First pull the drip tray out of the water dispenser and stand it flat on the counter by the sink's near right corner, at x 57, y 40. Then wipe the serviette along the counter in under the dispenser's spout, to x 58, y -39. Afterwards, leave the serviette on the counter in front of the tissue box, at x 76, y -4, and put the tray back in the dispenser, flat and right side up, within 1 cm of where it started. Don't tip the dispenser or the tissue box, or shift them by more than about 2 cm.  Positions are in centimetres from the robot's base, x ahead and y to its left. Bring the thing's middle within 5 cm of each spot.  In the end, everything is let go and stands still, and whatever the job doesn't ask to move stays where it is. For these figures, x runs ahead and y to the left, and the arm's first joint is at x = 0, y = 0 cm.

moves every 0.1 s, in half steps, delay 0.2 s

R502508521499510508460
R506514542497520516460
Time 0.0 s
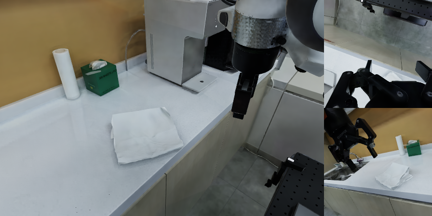C537 R550568343514597519456523413084e631480255

R508522565493530525460
R511530581492536531460
R512534588491540535469
R512536590491542535478
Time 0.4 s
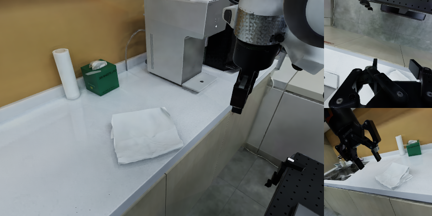C537 R550570348509598517447519417059e630479256

R510534589491542535487
R510534589491544535495
R509532591491544535500
R509530593492542533500
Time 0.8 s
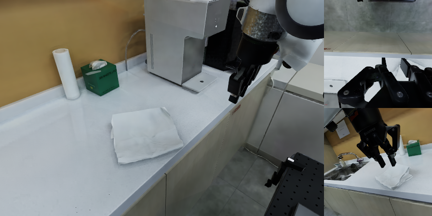C537 R552574360494599512430504429033e626476261

R511528596492542533500
R510528600492540533500
R510528600492540533500
R510528601492538533500
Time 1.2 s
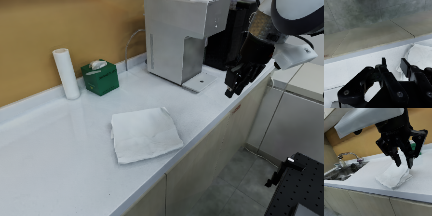C537 R554579372478597511417487446032e623474268

R508530601492538531500
R507530603494538531500
R509530603495538529500
R511530604495538529500
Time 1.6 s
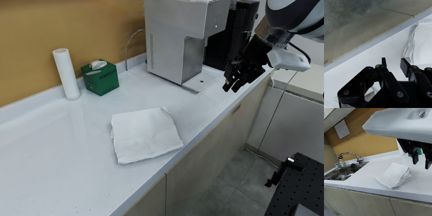C537 R556583385463592512411469466032e619471279

R511530604495538529500
R513528606495538529500
R514530608495538528500
R516530609495538526500
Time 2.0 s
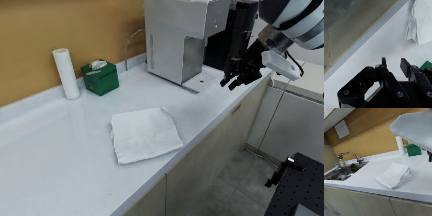C537 R557587397450585517414452486032e614471290

R514530608495536526500
R514530608495536528500
R514530610495536528500
R516534611495536528500
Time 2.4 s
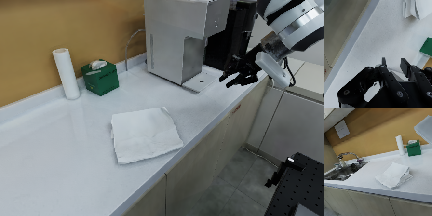C537 R559591410441576525422437506032e603471301

R518538609493534527500
R521542608493534527500
R521546604497536526500
R518548599500534524500
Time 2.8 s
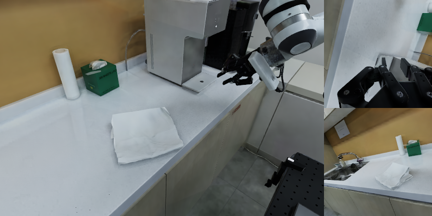C537 R561594424435567535437426523032e588476312

R511538573501524516500
R508536565504520513500
R505528558506518511500
R504524554508516510500
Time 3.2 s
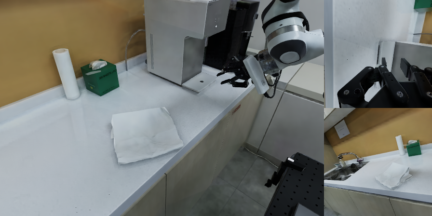C537 R564600435434560546450420534032e579483322

R506522546509514508500
R506516536507510505500
R504512531507508505500
R505508527507506505500
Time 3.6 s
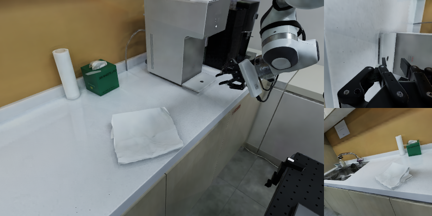C537 R564604442437557553457418537032e575487327

R503508527507506505500
R505508525507506505500
R503510525507506505500
R503510525507506505500
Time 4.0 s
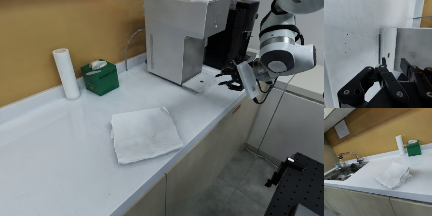C537 R565606444438554556460416537032e573489329

R502506521505504505500
R501504514
R500500512
R500496510
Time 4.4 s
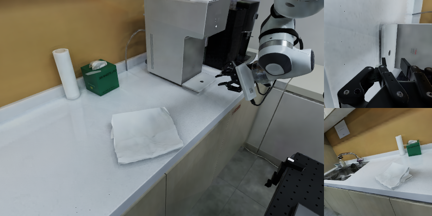C537 R565608446439553559462415537032e573491331

R500496510
R500496510
R501496508
R501498504
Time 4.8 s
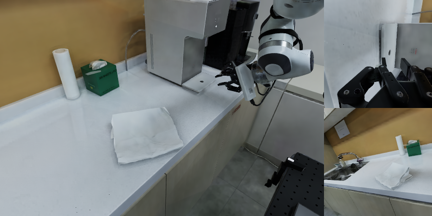C537 R565608447439552559463415537032e573491331

hold
hold
hold
hold
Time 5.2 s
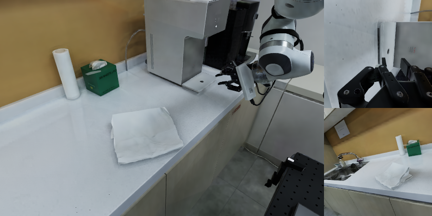C537 R566608448438551560464414536032e573491332

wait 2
R499514508
R497530518
R495544526500498500500
R496554532
R496552532
R494546531
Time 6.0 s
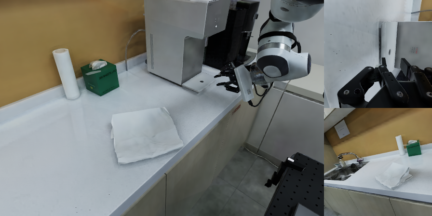C537 R565610449438550560464414535032e572494334

R491536527
R487526524
R486520522
R484518521
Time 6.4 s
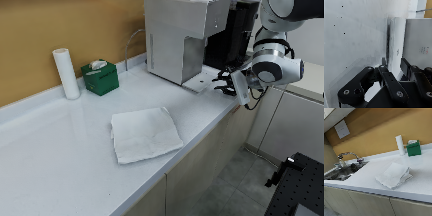C537 R564617453438551560463414535032e570500339

R484514521
R481514523
R481510525
R481508525
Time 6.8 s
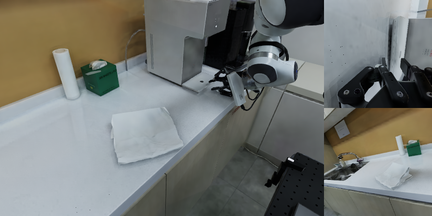C537 R561619456437550559463414534032e569503341

R483508523
R491508517
R493510517494504497500
R495510515494504497500
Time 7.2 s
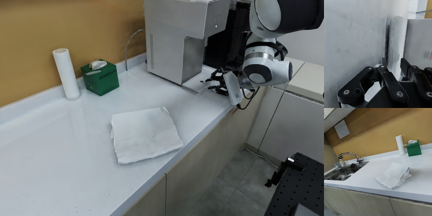C537 R558619458436549559463413533032e568504342

R493510517494504497500
R493510517494504497500
R493510515494504497500
R494510513494504497500
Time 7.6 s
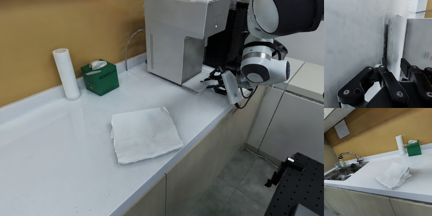C537 R556619460436549559463413532032e567505342

R494510513494504497500
R494510513494504497500
R494510513494504497500
R494510513494502497500
R494510513494502497500
R494510513494502497500
R494512513494502497468
R496514511494502497468
R496512511496502497471
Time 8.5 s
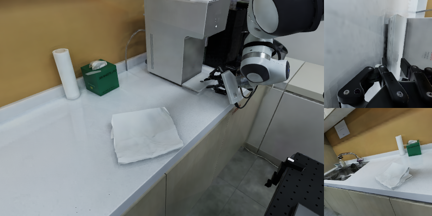C537 R557620460436549559463413533031e567505342

R494506513496502497480
R508504499496502497480
R523502486496502497480
R540498469
R555496453
R562476442
R565456433
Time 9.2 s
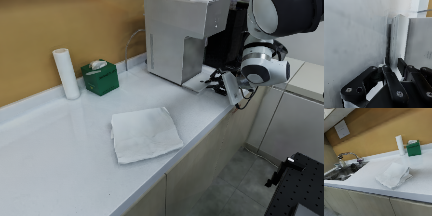C537 R557621459436550559463413533021e567505342

R550416428496500497490
R519376432
R489360439
R475362440498498502490
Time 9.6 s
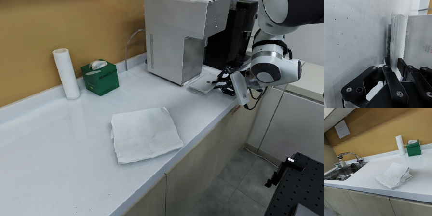C537 R565617454438551559462414534020e571500340

R463384428496496501490
R458404419494494501490
R452432408494490501490
R449448403494488501490
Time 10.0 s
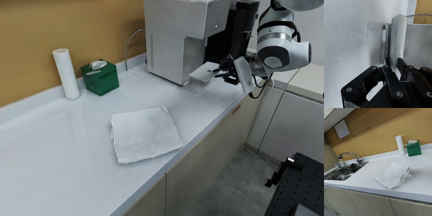C537 R561600450436550558461413532020e576488330

R446466398494486501490
R444476398496484501490
R443482400496484499490
R441486400498484500490
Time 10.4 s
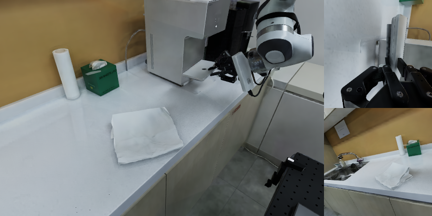C537 R553594440432550553460414530020e580481321

R441486400498484500490
R443484402498484500490
R443482402498484498490
R443482402498484498490
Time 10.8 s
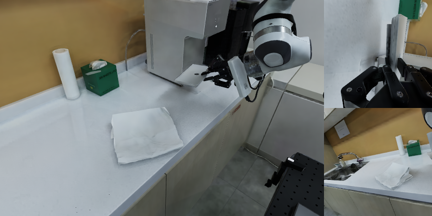C537 R543594428428550547458414527020e583478316

R443482404500484498490
R443482404500484498490
R445484404500484498490
R446484407498484500490
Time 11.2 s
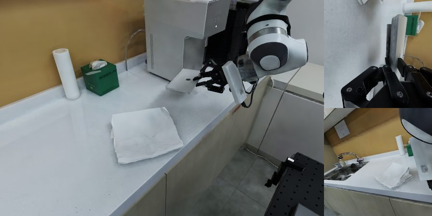C537 R534594417424551541455414524020e585476311

R446484407498486500490
R446486407500486500490
R448486409500486498490
R448486409500486498490
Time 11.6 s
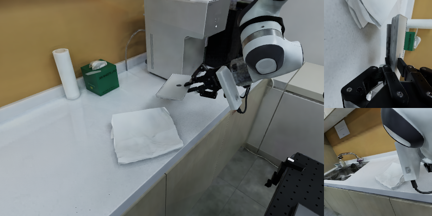C537 R524594406421551534454414520019e587474308

R446486409500486500490
R447486411500488500490
R447486411500488500490
R449486411500486498490
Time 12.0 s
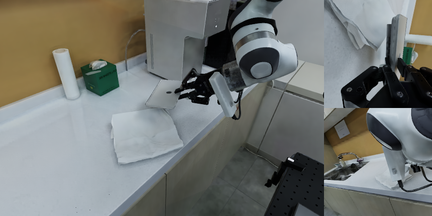C537 R514594394418551527452414516019e588473304

R451486414500486498490
R451486416500488498490
R449488415500488500490
R451490416500488500490
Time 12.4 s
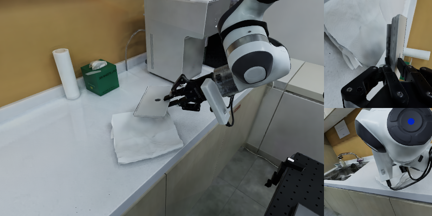C537 R505594383416551520451414512019e589472302

R451490416500486498490
R451490416500486498490
R452490418500488498490
R450488417500488498490
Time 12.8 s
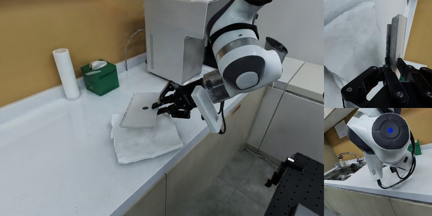C537 R495593372415550513450414508019e588472300

R450490417500488498490
R452490420500488498490
R450490421500488498490
R447490423500488498490
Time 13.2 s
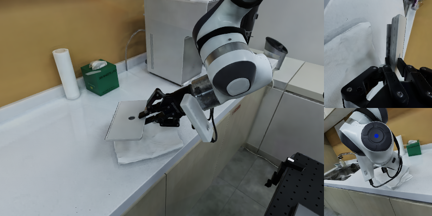C537 R486593360414550506450413504019e586472298

R448490427501488496490
R446492429501488496490
R444494431501488496490
R443498432501488496490
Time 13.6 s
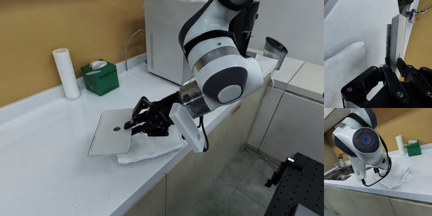C537 R477593348413550499450413500019e584472296

R441502432501488496490
R438506431499488494490
R439508434499488494490
R437508433499488494490
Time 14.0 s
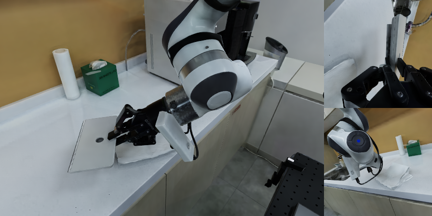C537 R469591337413549492451413495019e582472295

R437508433499488494490
R437506435499490494490
R437512435497490493490
R436518437497490493490
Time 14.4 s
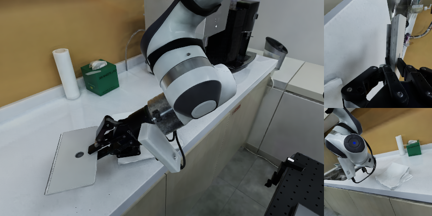C537 R459591326414549485452413490019e577474294

R437534444497492493490
R438550450499492494490
R446566463499494494490
R454574475499496494490
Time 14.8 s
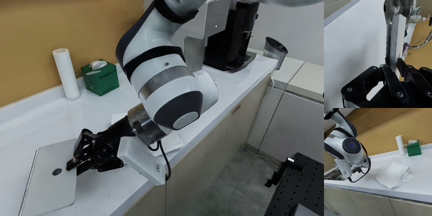C537 R450593316416549478453413487019e571476293

R464566485
R471558491500498498490
R475546493
R479536494
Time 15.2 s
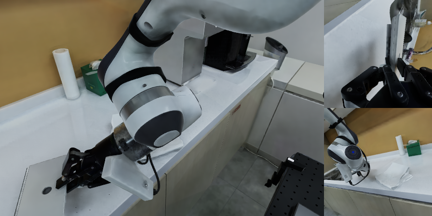C537 R445603312418551476451414486019e562480294

R483526495
R487520494
R491518494
R493518495
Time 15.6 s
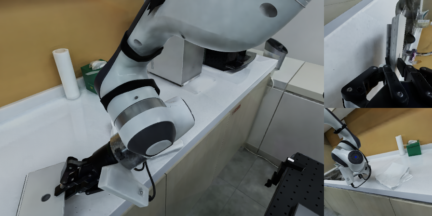C537 R442608311418551475451414486019e556484295

R495516495
R497516495
R497516495
R497510495
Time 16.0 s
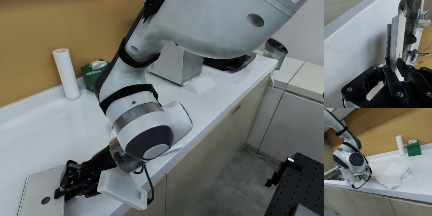C537 R441611311418551475451414486019e554485295

R496506497
hold
hold
hold
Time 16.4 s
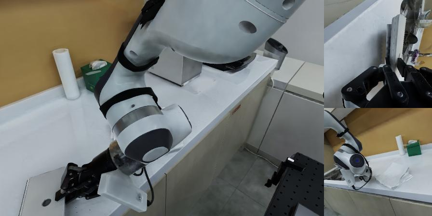C537 R441613311418551475451414485019e553486295

hold
hold
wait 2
R502506502
R500514502
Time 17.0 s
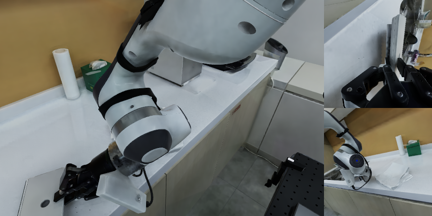C537 R441613310418551475451414485019e553486295

R500514502
R498518500
R496518501
R496516501
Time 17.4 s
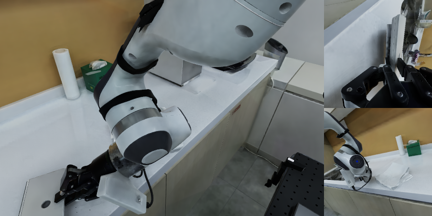C537 R441614310418551475451414486019e552487295

R496516501
R496518501
R496516501
R496512501
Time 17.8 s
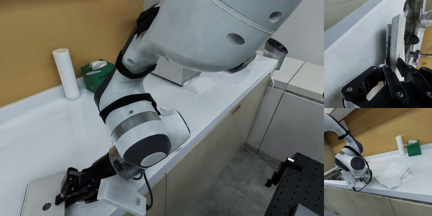C537 R441616310418551475451414486019e551488295

R498506502
hold
hold
hold
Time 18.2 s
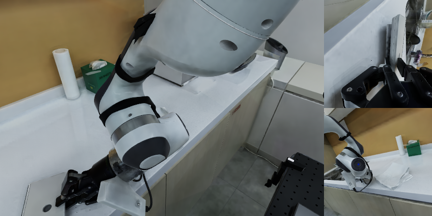C537 R440618310418551475451414486019e550489296

hold
R500508500500498500514
R498514500500498500506
R512512502500498500506
R527508507
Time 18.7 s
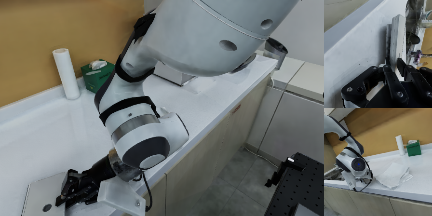C537 R440618310418551475451414486022e549489296

R538498513500500498500
R550488517501500496500
R552462524506500491500
R556438529509500483500
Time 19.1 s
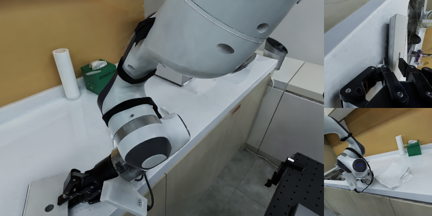C537 R441619312418551476451414485024e549489296

R557418533510502478500
R558406537511504474500
R562406540513504472500
R565414543514506470500
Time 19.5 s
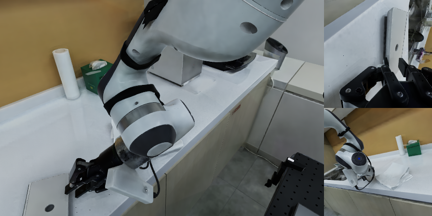C537 R445613317421557478446418481024e555485295

R567432543516506468500
R567446545517508464500
R567462547520508459500
R564470549523510455500
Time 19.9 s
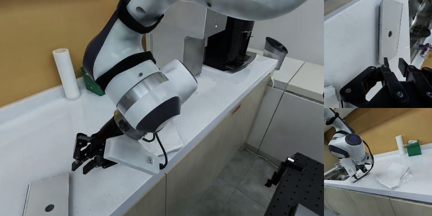C537 R451601325428568484436427477024e565479293

R560480548524510458500
R548486535520510469500
R548490537520510471500
R541492530516510479500
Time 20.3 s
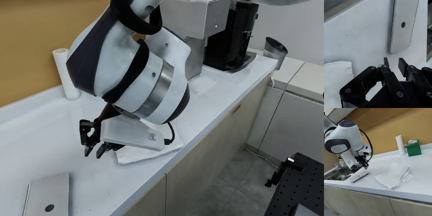C537 R458598333444583493422445471024e570476292

R544492539517510475500
R537490529516508481500
R544490539519508475500
R548492546520508469500
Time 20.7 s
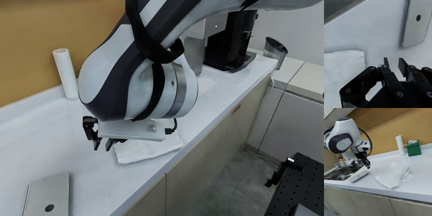C537 R462598339456590502414459469024e571475292

R557494553521510463500
R558494558524512460500
R556494561524512458500
R535492543518508471500
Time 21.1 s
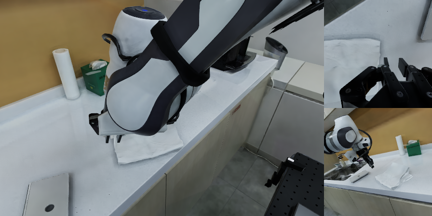C537 R469599346472595514408477468024e573475293

R527496540514506478500
R523504539511504484500
R525510539511504486500
R520510534510504490500
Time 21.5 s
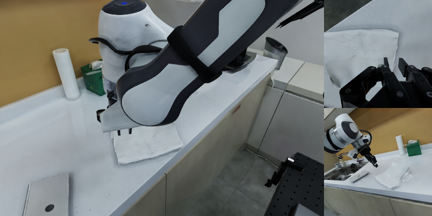C537 R475598353487597522405494470024e573475293

R515510527507502493500
R514508523505502495500
R512506521
R512506521
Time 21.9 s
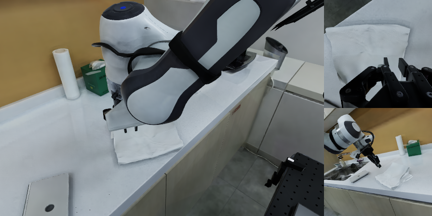C537 R479600358491596525404499471024e572475294

R512506521
R512506521
R510506520
R507504516
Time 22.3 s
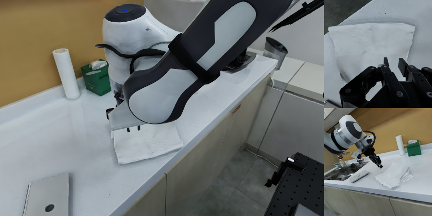C537 R480601360493596525404500473024e571476294

R504502511
R501500506
R501500506
R499500506
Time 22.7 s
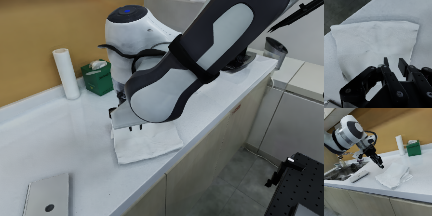C537 R482602361493596525404500473024e571476294

hold
hold
R499502496
R499502496
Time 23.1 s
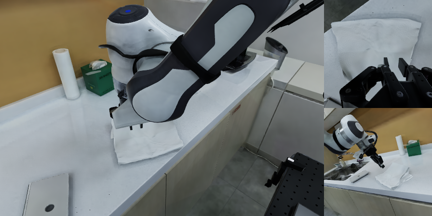C537 R482602362493596527404501472024e571476295

R501502496
hold
hold
hold
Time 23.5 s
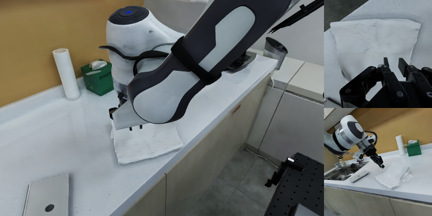C537 R482602362493596527404501472024e571476295

hold
R500516502500500500540
R499534506500500500540
R498552510500500500540
R497564514500500500540
R495570513500502500540
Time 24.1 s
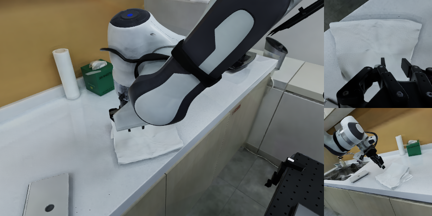C537 R482604362492596527404500471040e570477295

R493570515498502500532
R492566513498500500524
R490560512498500500515
R488550512500500500507
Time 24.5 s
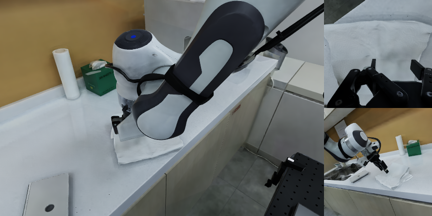C537 R482614364493596527404501472077e563480296

R488540510
R486536510
R486532508
R488532508
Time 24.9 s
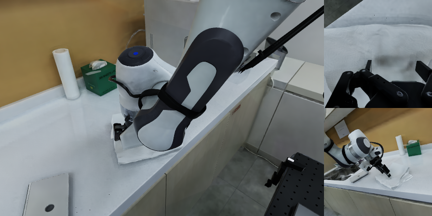C537 R483621364493596527404501471084e558483297

R488532508
R488534508
R488534508
R488532508
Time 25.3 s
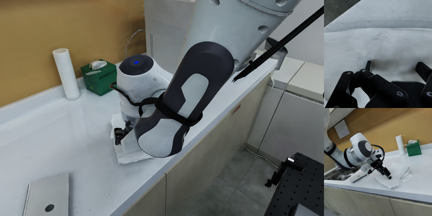C537 R482625364492596527404501471084e555485298

R489530506
R507528520500494500500
R524528533500488500500
R546528549498480498500
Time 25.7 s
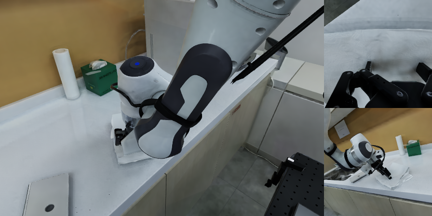C537 R482626364492596527404500471084e555485299

R570528560498476498500
R591528566499474496500
R606530565497474493500
R611530559497474493500
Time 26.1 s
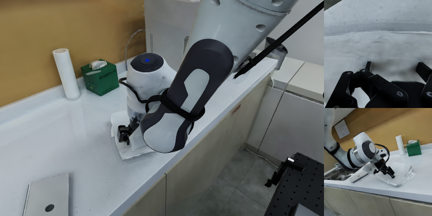C537 R484625370487595527408498461084e557485303

R612532551496474491500
R611532549496472491500
R612532545496472491500
R610532545495472493500
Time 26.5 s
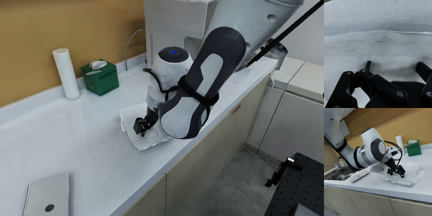C537 R495625381483595526415499448084e563484311

R610532545493474493500
R610532545493474493500
R608532544493474493500
R606532544493472493500
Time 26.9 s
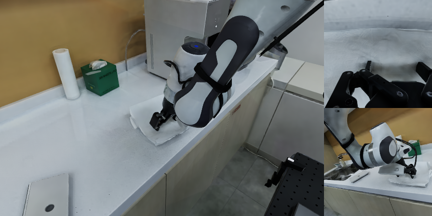C537 R506625389480595524424500435084e572483319

R602532543493472495500
R596532544491480494500
R589532547491488494500
R583532548491494494500
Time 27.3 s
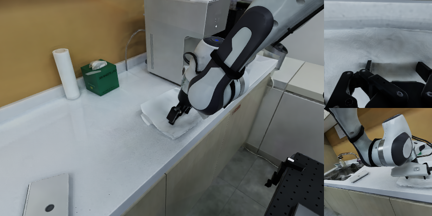C537 R519625398477595523434502425084e582483325

R576532551489496496500
R573532556489498496500
R572532560488500498500
R571532564488500498500
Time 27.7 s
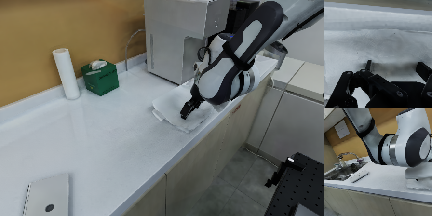C537 R532625407478595522437503423084e590484329

R569532564488500498500
R569530566490500498500
R567530565490500498500
R567530565490500500500
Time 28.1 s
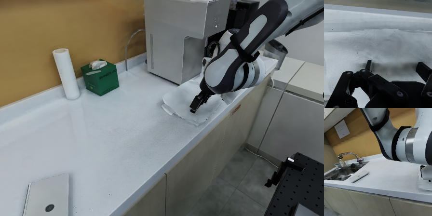C537 R541625416478595522437503423084e595486333

R565530565490500500500
R565530565490500500500
R565530567490500500500
R565530567489500502500
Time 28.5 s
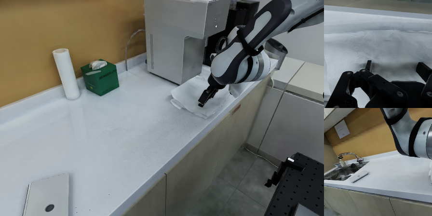C537 R550625426479595522437504423084e600488336

R561530564489500502500
R546530547489500502500
R537530541491500502500
R530530534491498502500
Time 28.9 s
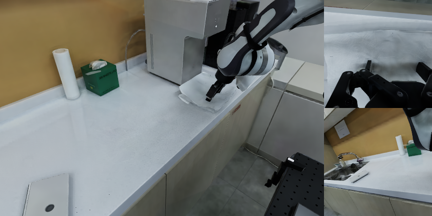C537 R560625436480596521436504423084e604491340

R529530530491498502500
R527530527489498502500
R523530520489500502500
R517530515491500502500
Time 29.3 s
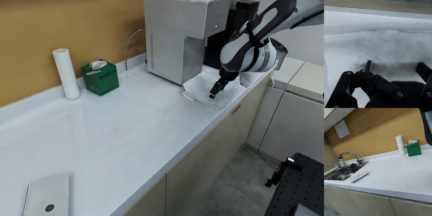C537 R565625442479595521437504423084e607494342

R516530513491500502500
R516530511491500502500
R518528512492500501500
R518528512492500501500
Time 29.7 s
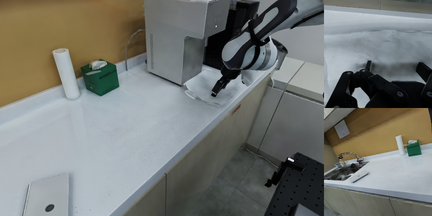C537 R567625444479595521437503423084e608495343

R516528511492500501500
R515528507492498501500
R512528502492498501500
R510528500492500501500
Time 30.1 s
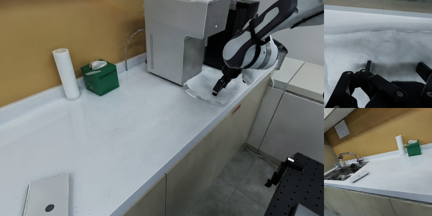C537 R568625446479595521436503423084e609496344

R509528498490500500500
R507528497490500500500
R507528497492500501500
R507528497492500501500
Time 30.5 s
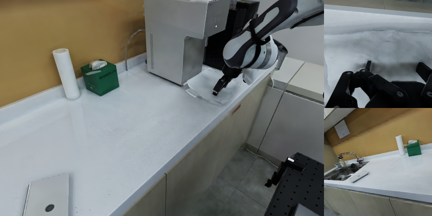C537 R569626447479595521437503423084e609496344

R507528497492500501500
R492528480492500501500
R476528463492500501500
R456528443492500501500
R437528423492500501500
R420528404492500501500
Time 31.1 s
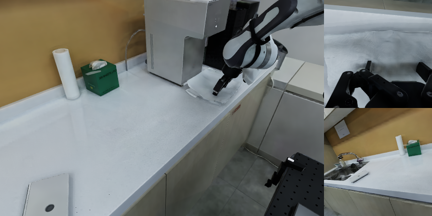C537 R569626447479595521437503423084e608496344

R415528391490502500500
R416530383490502500500
R420530381488504500500
R427532381488504500500
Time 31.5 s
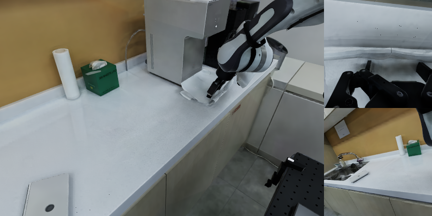C537 R559625440478595522438504422084e605494342

R429532381488504500500
R432532384490504500500
R432532384490504498500
R432532384488506498500
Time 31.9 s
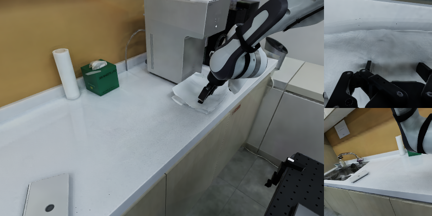C537 R548625430478595522438503421084e600490338

R432532386488506498500
R431532391489506496500
R430532397489504496500
R426532405489504496500
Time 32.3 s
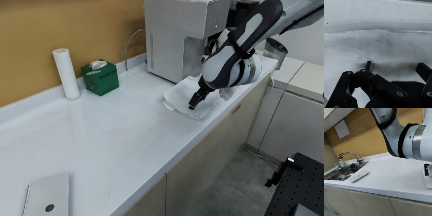C537 R537625419477595521438503421084e594488335

R423532412491504496500
R418532426491506496500
R417532434491506496500
R412532447493506497500
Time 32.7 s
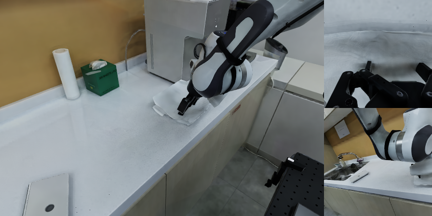C537 R525625410477595521438502421084e587486331

R408532458493508497500
R405534474493508497500
R403534488493506497500
R402536502493506495500
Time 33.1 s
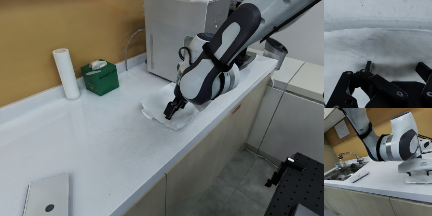C537 R512625404477595521437501422084e580486329

R404536513493506495500
R403536519493506493500
R402536522493506493500
R402538522493506493500
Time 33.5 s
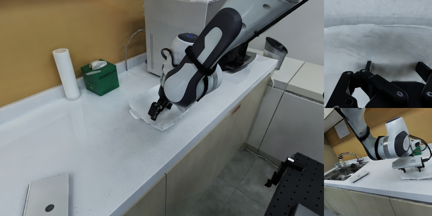C537 R498625403476595521436501423084e573489329

R400538524493508493500
R400538524495508493500
R398538524495506493500
R398538524495506493500
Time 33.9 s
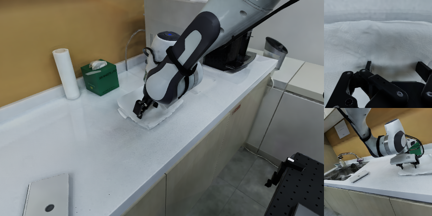C537 R485625406477595520435500424084e566495331

R398538524495506493500
R408538524495506493500
R419538520497506493500
R444538514497504493500
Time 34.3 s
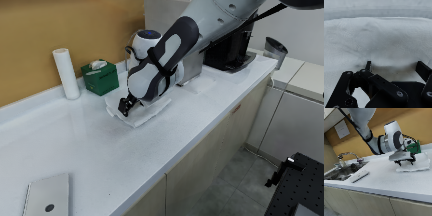C537 R471625409477595520433499425084e559501333

R466538508497504493500
R492524501497504493500
R507508495498504491500
R514492492498504491500
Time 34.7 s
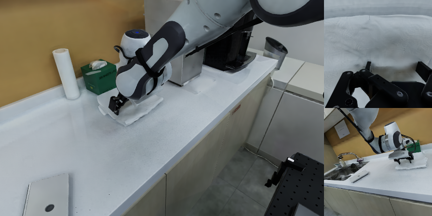C537 R463625412476595520433499426084e555506334

R518474489498504491500
R519450487496504491500
R519430483496504491500
R518414479496504491500
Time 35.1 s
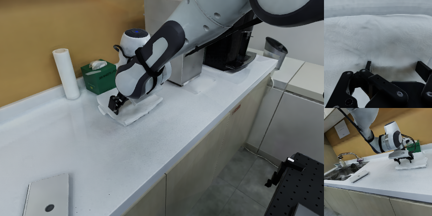C537 R463624412476595520433499426084e556505333

R519410475495504493500
R518414471495504493500
R516420466495502495500
R516448466493504495500
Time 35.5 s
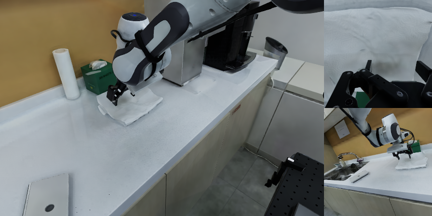C537 R463612413477595521433501426084e558500331

R516472466493504495500
R516492470493504495500
R513504472493504495500
R511506474493504497500
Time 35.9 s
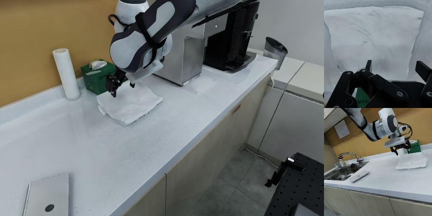C537 R464603412478595522433501426084e560496328

R509504475493504497500
R506500479494502497500
R505496485
R503494493
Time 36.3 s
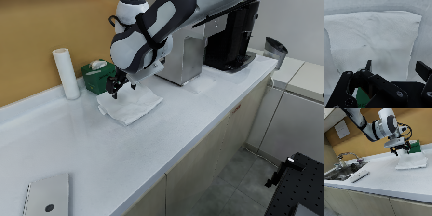C537 R465604410479596520432501426084e561495327

R504496499
R504500503
R503502505
R501504504
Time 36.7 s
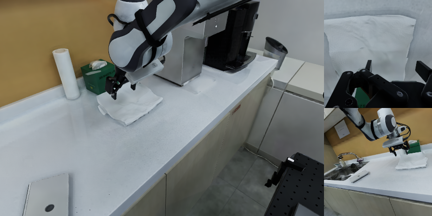C537 R465603408480596519432500427084e561494326

R499502504
R497500504
R495500503
R495500503
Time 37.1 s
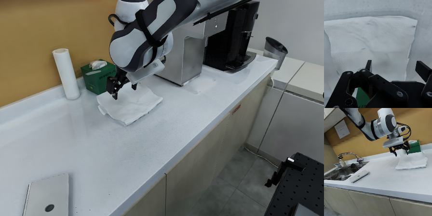C537 R466603408480596519432500427084e561494326

R495500503
R495500503
R497500504
R497500504
R497500504
R497500504
R495500503
R497500504
R498502502
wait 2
R496502479495502505460
R494500456490506508460
R495500428485508514460
R497496406481508517460
R504490393480510519469
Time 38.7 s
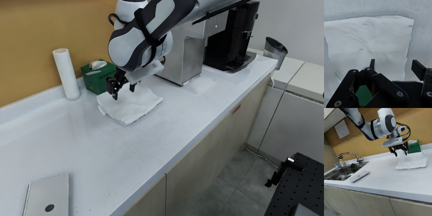C537 R464604406478596517430497428068e561494326

R510486390480510519478
R517482389480510519487
R521484390480510519495
R521484390480510519500
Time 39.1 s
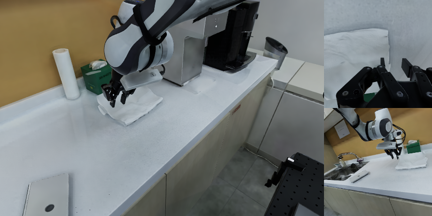C537 R461604393470595508427483433035e563491323

R522484392483510517500
R522484392483510517500
R520484394483510517500
R520486394483510517500
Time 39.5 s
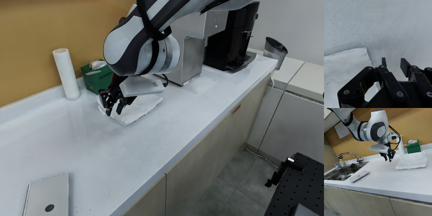C537 R460603378461592499426468441032e567486320

R521486398485510517500
R521486398485510515500
R521486400485510515500
R521486400485510515500
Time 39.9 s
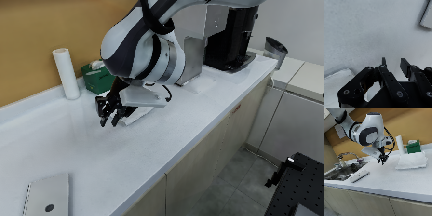C537 R459602363451587491427454449032e571483317

R520486402485510515500
R520488404485510515500
R520488406485510514500
R519488408487510514500
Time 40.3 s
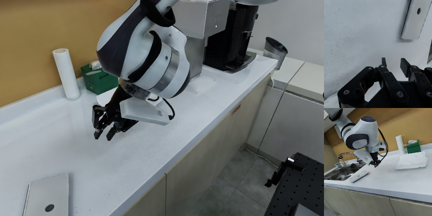C537 R459601348442580484430442459032e574480314

R517486410487510514500
R517488410487510516500
R515488409485510515500
R506498414485510517500
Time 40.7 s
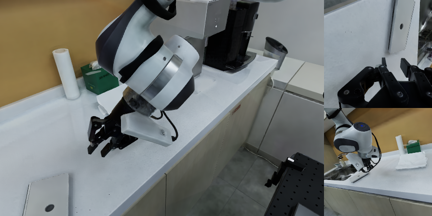C537 R458600333435573480433432470032e575478311

R499506418484508519500
R496504442489506516500
R487516459491502517500
R481522470493498517500
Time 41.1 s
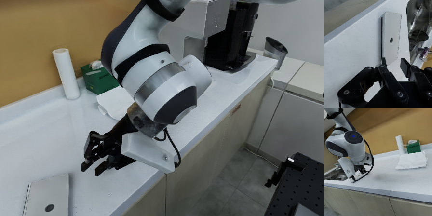C537 R458600321427565478438424480032e575478309

R476528475493498517500
R475530483495498515500
R476522489495498513500
R477516494496498511500
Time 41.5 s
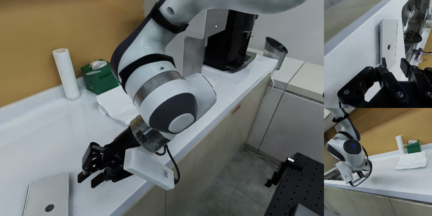C537 R457604315423559477444419483032e574479312

R476512496496500509500
R478510496499500508500
R478510496499500508500
R479510494499500508500
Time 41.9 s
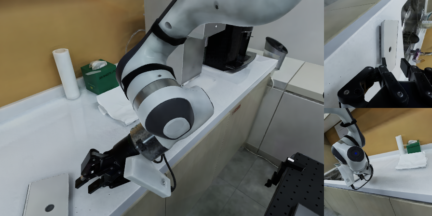C537 R454607314420555475447416485032e571483317

R480510496499500508500
R486506497499500506500
R490502498
R492498501
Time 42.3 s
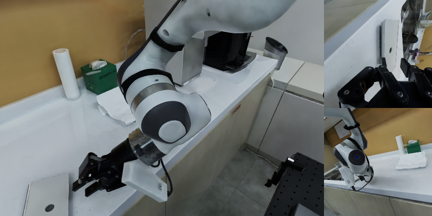C537 R453609314419553475449415485032e570485319

R492494499
R492494499
R494494499
R498496500
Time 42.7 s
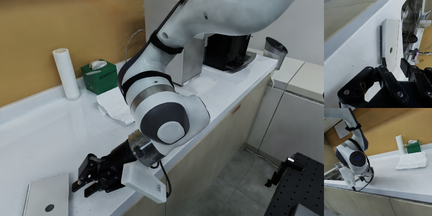C537 R452610314418552475450415485032e569485320

hold
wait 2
R496516501500498500500
R491532502
R487546504500494500500
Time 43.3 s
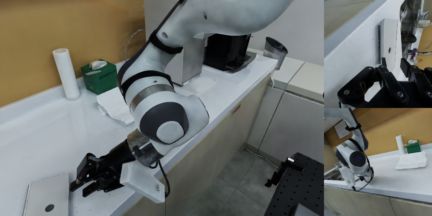C537 R451609314418551475451414485032e569486321

R481554503498494500500
R478548500
R474540495
R473532493
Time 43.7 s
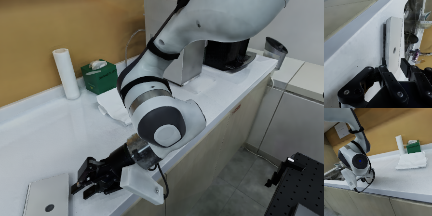C537 R450614314418551474451414484032e566488323

R473524491
R471520491
R471518491
R471516491
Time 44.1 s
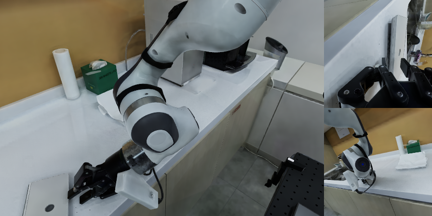C537 R447618314418551473452414485032e563493326

R473514493
R475514493
R484514497
R486514499
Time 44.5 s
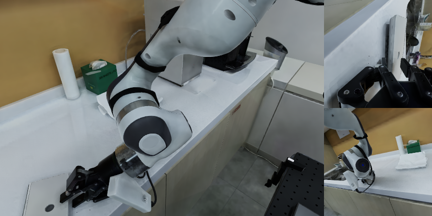C537 R442618312418549472453413485032e560495327

R486514499
R484512499
R484512497
R488512498
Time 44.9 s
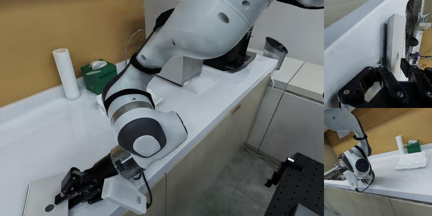C537 R440619311417549472453413485032e558496327

R494512499
R498512502
R501512504
R501510504
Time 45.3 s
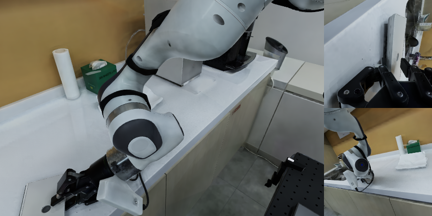C537 R438619310418549472453413485032e557497326

R502510502
R502510500
R504510501
R504510499
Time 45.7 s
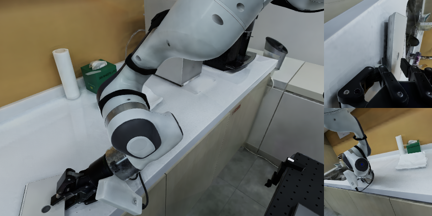C537 R438619311418550472453413484032e557497326

R504510499
R504510499
R502514498500500498468
R498518498500500498469
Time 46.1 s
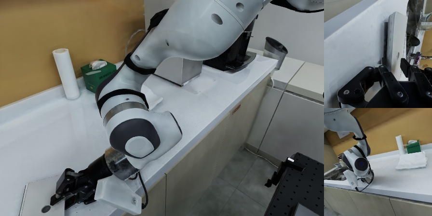C537 R437619311418550473452414484032e557497326

R500516498500500500471
R498508498500500500480
R504490499500500500480
R506470499500500500480
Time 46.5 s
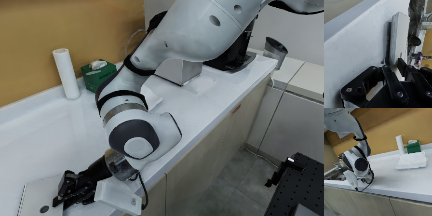C537 R437620311418551473452414484021e556498326

R508448499
R510426502
R515400505
R525384507498502500482
R539380511498502500484
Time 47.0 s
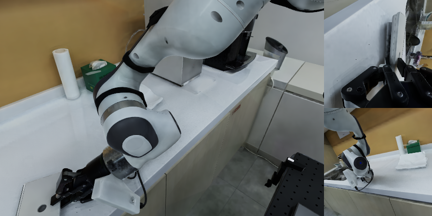C537 R436617311418551474452414484018e557496325

R548380513500502500484
R564394526500504500484
R575408534500508498490
R585432546500510500490
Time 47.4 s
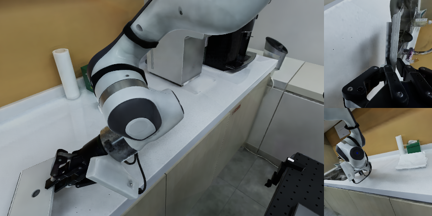C537 R437603314417551475452414486016e564488320

R590450551500512502490
R592466554497512504490
R591474556497512504490
R587478557497512504490
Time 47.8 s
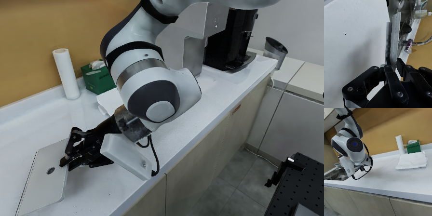C537 R446595323417552482449415487016e572480312

R584476560497514506490
R582474560497514506490
R581474558497514506490
R581474558497514506490
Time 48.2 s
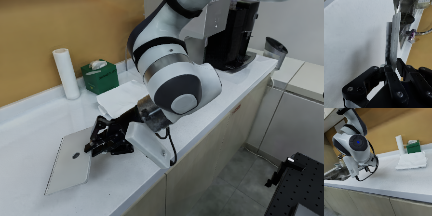C537 R457595334416553488448415491016e577477308

R581474558497514507490
R579474555497514507490
R579476555497514507490
R579476555497514506490
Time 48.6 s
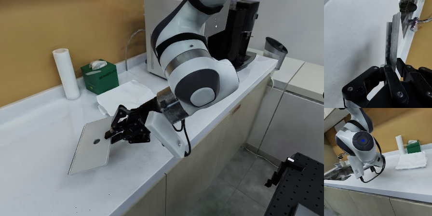C537 R467595345415552496448415495016e581475305

R577476555497512506490
R577474555497512506490
R577476555497512507490
R576476553497512507490
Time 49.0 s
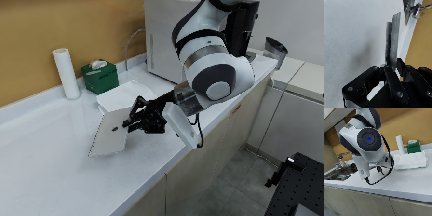C537 R477595356415552504448414499016e583473303

R576478551495512507490
R576478551497510506490
R574478550497510506490
R572478550497510506490
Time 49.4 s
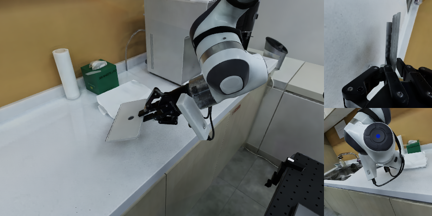C537 R487595367415551511449414504016e586473302

R572478550497512507490
R570478548495512507490
R572478550497510507490
R572478550497510507490
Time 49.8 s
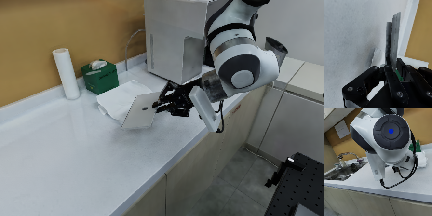C537 R498595378416551519450414508016e588473303

R570478550497510507490
R568480551497512507490
R565480553497512507490
R561480554496510509490
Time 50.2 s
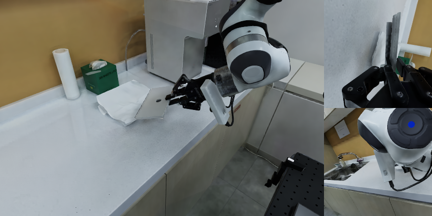C537 R509595389418551526451414511016e590473305

R560480558496510509490
R560482562496510509490
R558486562494510509490
R557488564494510509490
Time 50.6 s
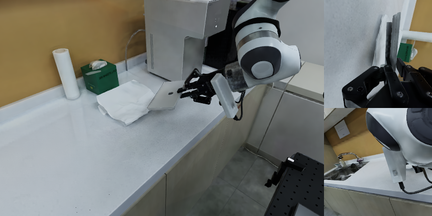C537 R519594398420550533452414515016e592473306

R557490566496510509490
R557490564496510509490
R557490566496510509490
R557490566496510509490
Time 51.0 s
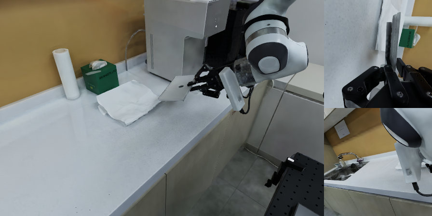C537 R529593409423550539454413519016e594474309

R555490565496510509490
R557490566496510509490
R557492568496510509490
R557492568497510507490
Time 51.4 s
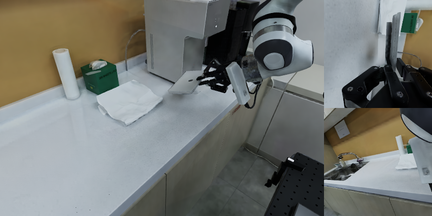C537 R539593420426549545456413522016e596475314

R557492568497512507490
R559492568497512507490
R559494568497512507490
R558498570497512507490
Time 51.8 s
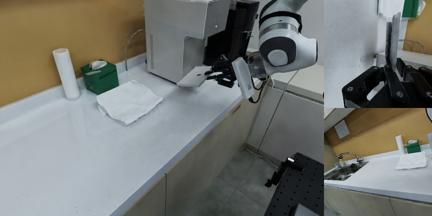C537 R549593430429548551459412525016e598477318

R556504571497510506490
R550518572495510505490
R543530575495510505490
R526550570495510505490
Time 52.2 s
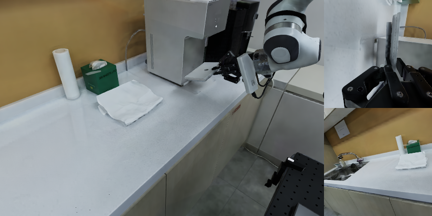C537 R558593441432547557462412528016e600480324

R511560563495508505490
R501552547497506506490
R497546540
R494538533
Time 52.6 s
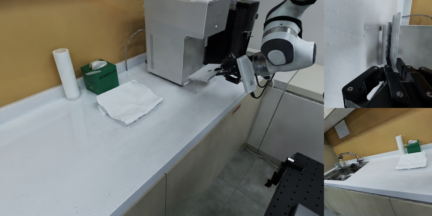C537 R563600450435547560464412531016e602485332

R493526527
R492520523
R490516519
R491514515
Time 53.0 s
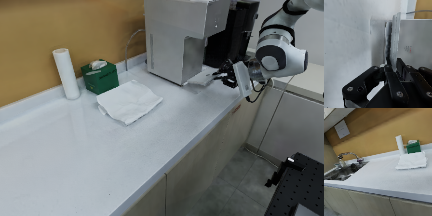C537 R563607454436547560465412532016e602490338

R492508509
R493508507
R493506507
R493508507
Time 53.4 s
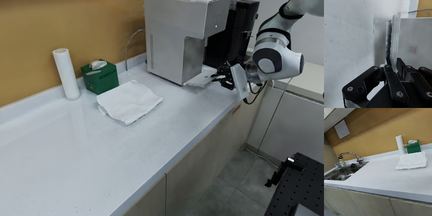C537 R562610456436547560465412532016e602493341

R493508507
R495504507
R495500505
R497494504
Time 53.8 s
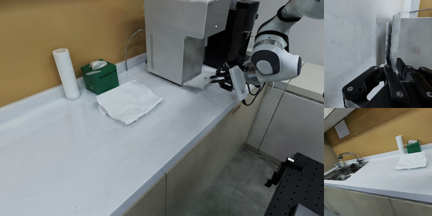C537 R561612456436547560465412532016e602494342

R498492502
R498490502
R498490502
R496492499
R496492499
R496494497
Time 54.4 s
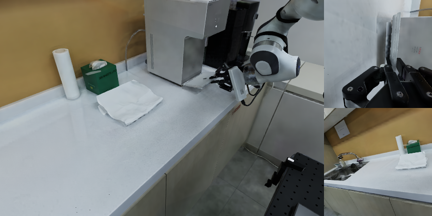C537 R561613457436547560465412532016e602495343

R498494498
R498494498
R498494498
R498494498
R498494498
R500494498
R500496498
R503496496
R503498496
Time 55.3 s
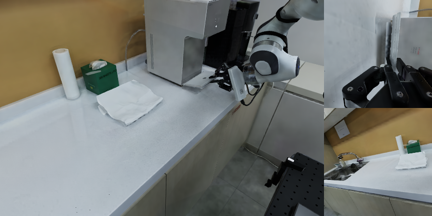C537 R560612457435547560466412532016e602495343

R501498496
R501500496
R499500496
R501500496
R501500496
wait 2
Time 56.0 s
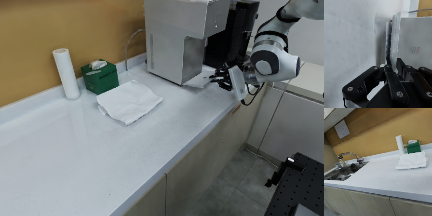C537 R561612457435546560466411532016e602494343

hold
hold
R500510502500502500514
R498518502500502500506
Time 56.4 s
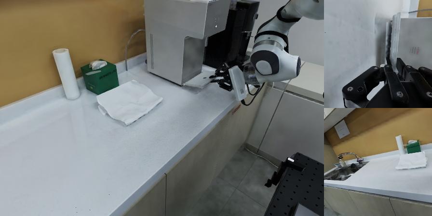C537 R561612457435546560466411532016e602494343

R497528504500502500506
R495536503
R495536505
R495540507
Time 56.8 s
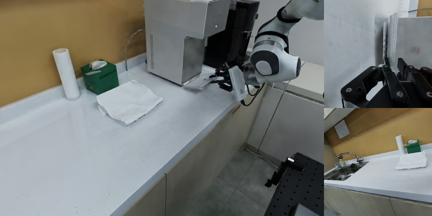C537 R561612456435546561468411533021e602494343

R494540509
R494540513
R491540517
R490540521
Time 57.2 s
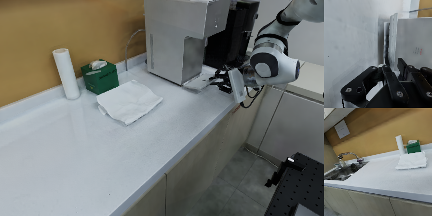C537 R560614456435546561468411533021e602495344

R490538522
R490534521
R492528519
R494526519
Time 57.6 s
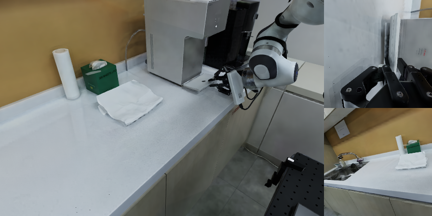C537 R560617456435546561468411533021e602497345

R495524517
R495524517
R495522513
R498518512
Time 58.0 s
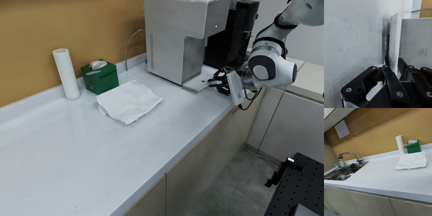C537 R559617457435546561468411533021e601498346

R499510508
R499502506
hold
hold
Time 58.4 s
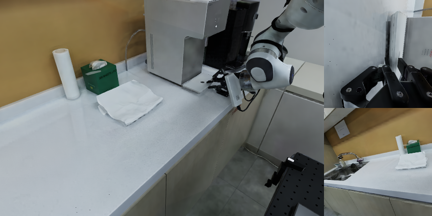C537 R559620458435546561467411532021e601500347

hold
hold
hold
hold
hold
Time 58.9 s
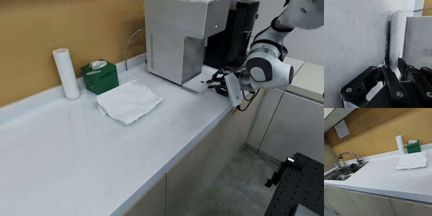C537 R559620459435546561467411531021e601500348

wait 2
R499500504
R498502510
R495502517
R492502523
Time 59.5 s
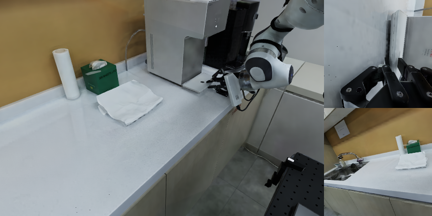C537 R559620459436546561466411532021e601500348

R487502524
R481502525
R500500500500500500500
hold
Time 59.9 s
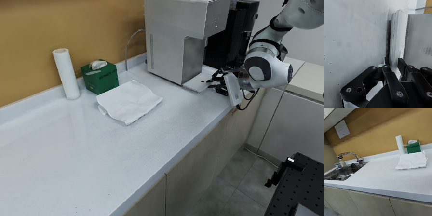C537 R559620460437547561465412532021e600500348

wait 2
R494500501
R489500506
R489500506
R484500509
R479500512
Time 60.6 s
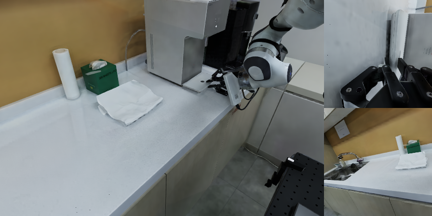C537 R559620461437547561465412532021e600501348

R477500514
R474500518
R472500521
R469500523
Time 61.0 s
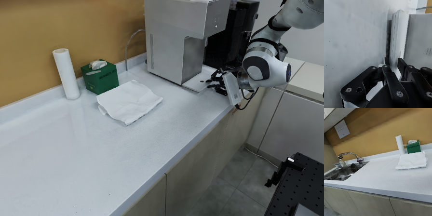C537 R558620461437548561464412532021e600501348

R469500523
R469500523
R469500523
R471500523
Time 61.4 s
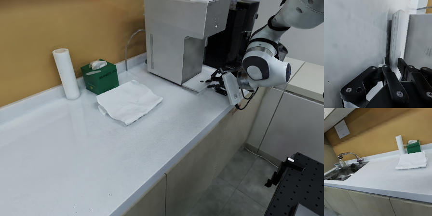C537 R558620461437548561464412532021e600501348

R471500523
R471500523
R471500523
R471500523
R482498511501500504508
R494496501501500504508
R506496489499500504506
R521500475
R533496465
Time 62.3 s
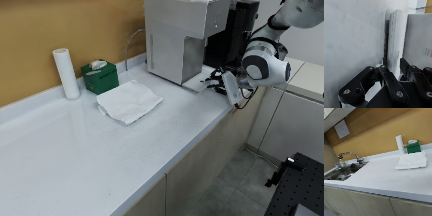C537 R558620461437548562464412532029e599500348

R543490453
R551470442496498501500
R551452434494496499500
R543434433492494499500
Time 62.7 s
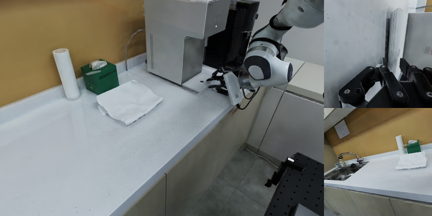C537 R560620460438548562465412532029e600499347

R532422435492494501500
R520434445493496503500
R511454453493496503500
R507474461493498503500
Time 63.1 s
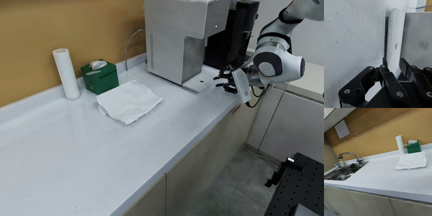C537 R567614455439550561463414533029e601494342

R504488466493496503500
R505492471495498503500
R505492474
R504488478
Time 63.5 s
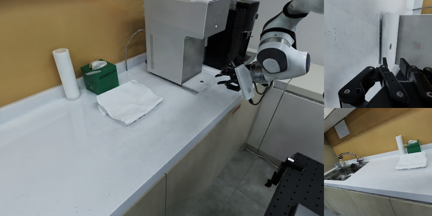C537 R567611453438551560463414534029e601490339

R503486486
R499486492
R496492497
R496498499
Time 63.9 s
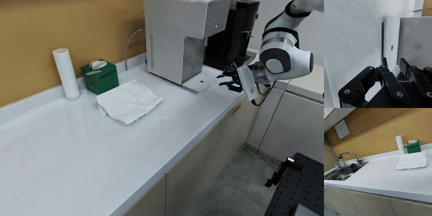C537 R568610450438552559463414536029e602489337

R496502501
R495504503
R497504504
R499504504
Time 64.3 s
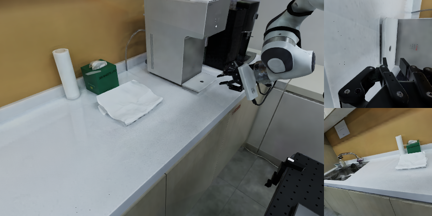C537 R568609449437551559464414535029e602488336

R501504504
R501504504
R501504504
R501504504
R499504504
R499504504
R499504504
R501504504
R501502506
R501500506
R501500504
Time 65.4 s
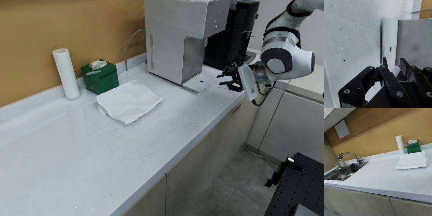C537 R568609449437551559464414536029e602489337

hold
hold
hold
hold
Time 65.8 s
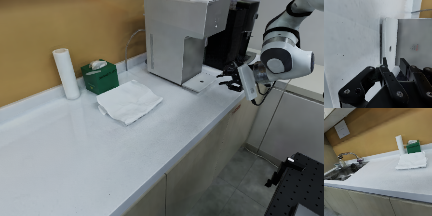C537 R568609450437551559464414535029e602489337

hold
hold
hold
hold
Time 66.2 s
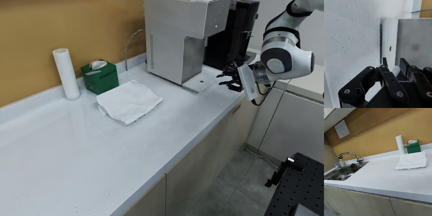C537 R568609450437551559464414535029e602489337

hold
hold
hold
hold
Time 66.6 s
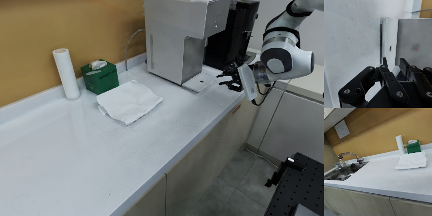C537 R568609450437551559463414535029e602489337

hold
hold
hold
hold
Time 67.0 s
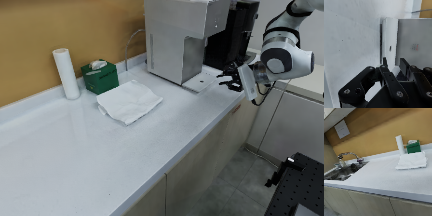C537 R568609450437551559464414535029e602489337

done
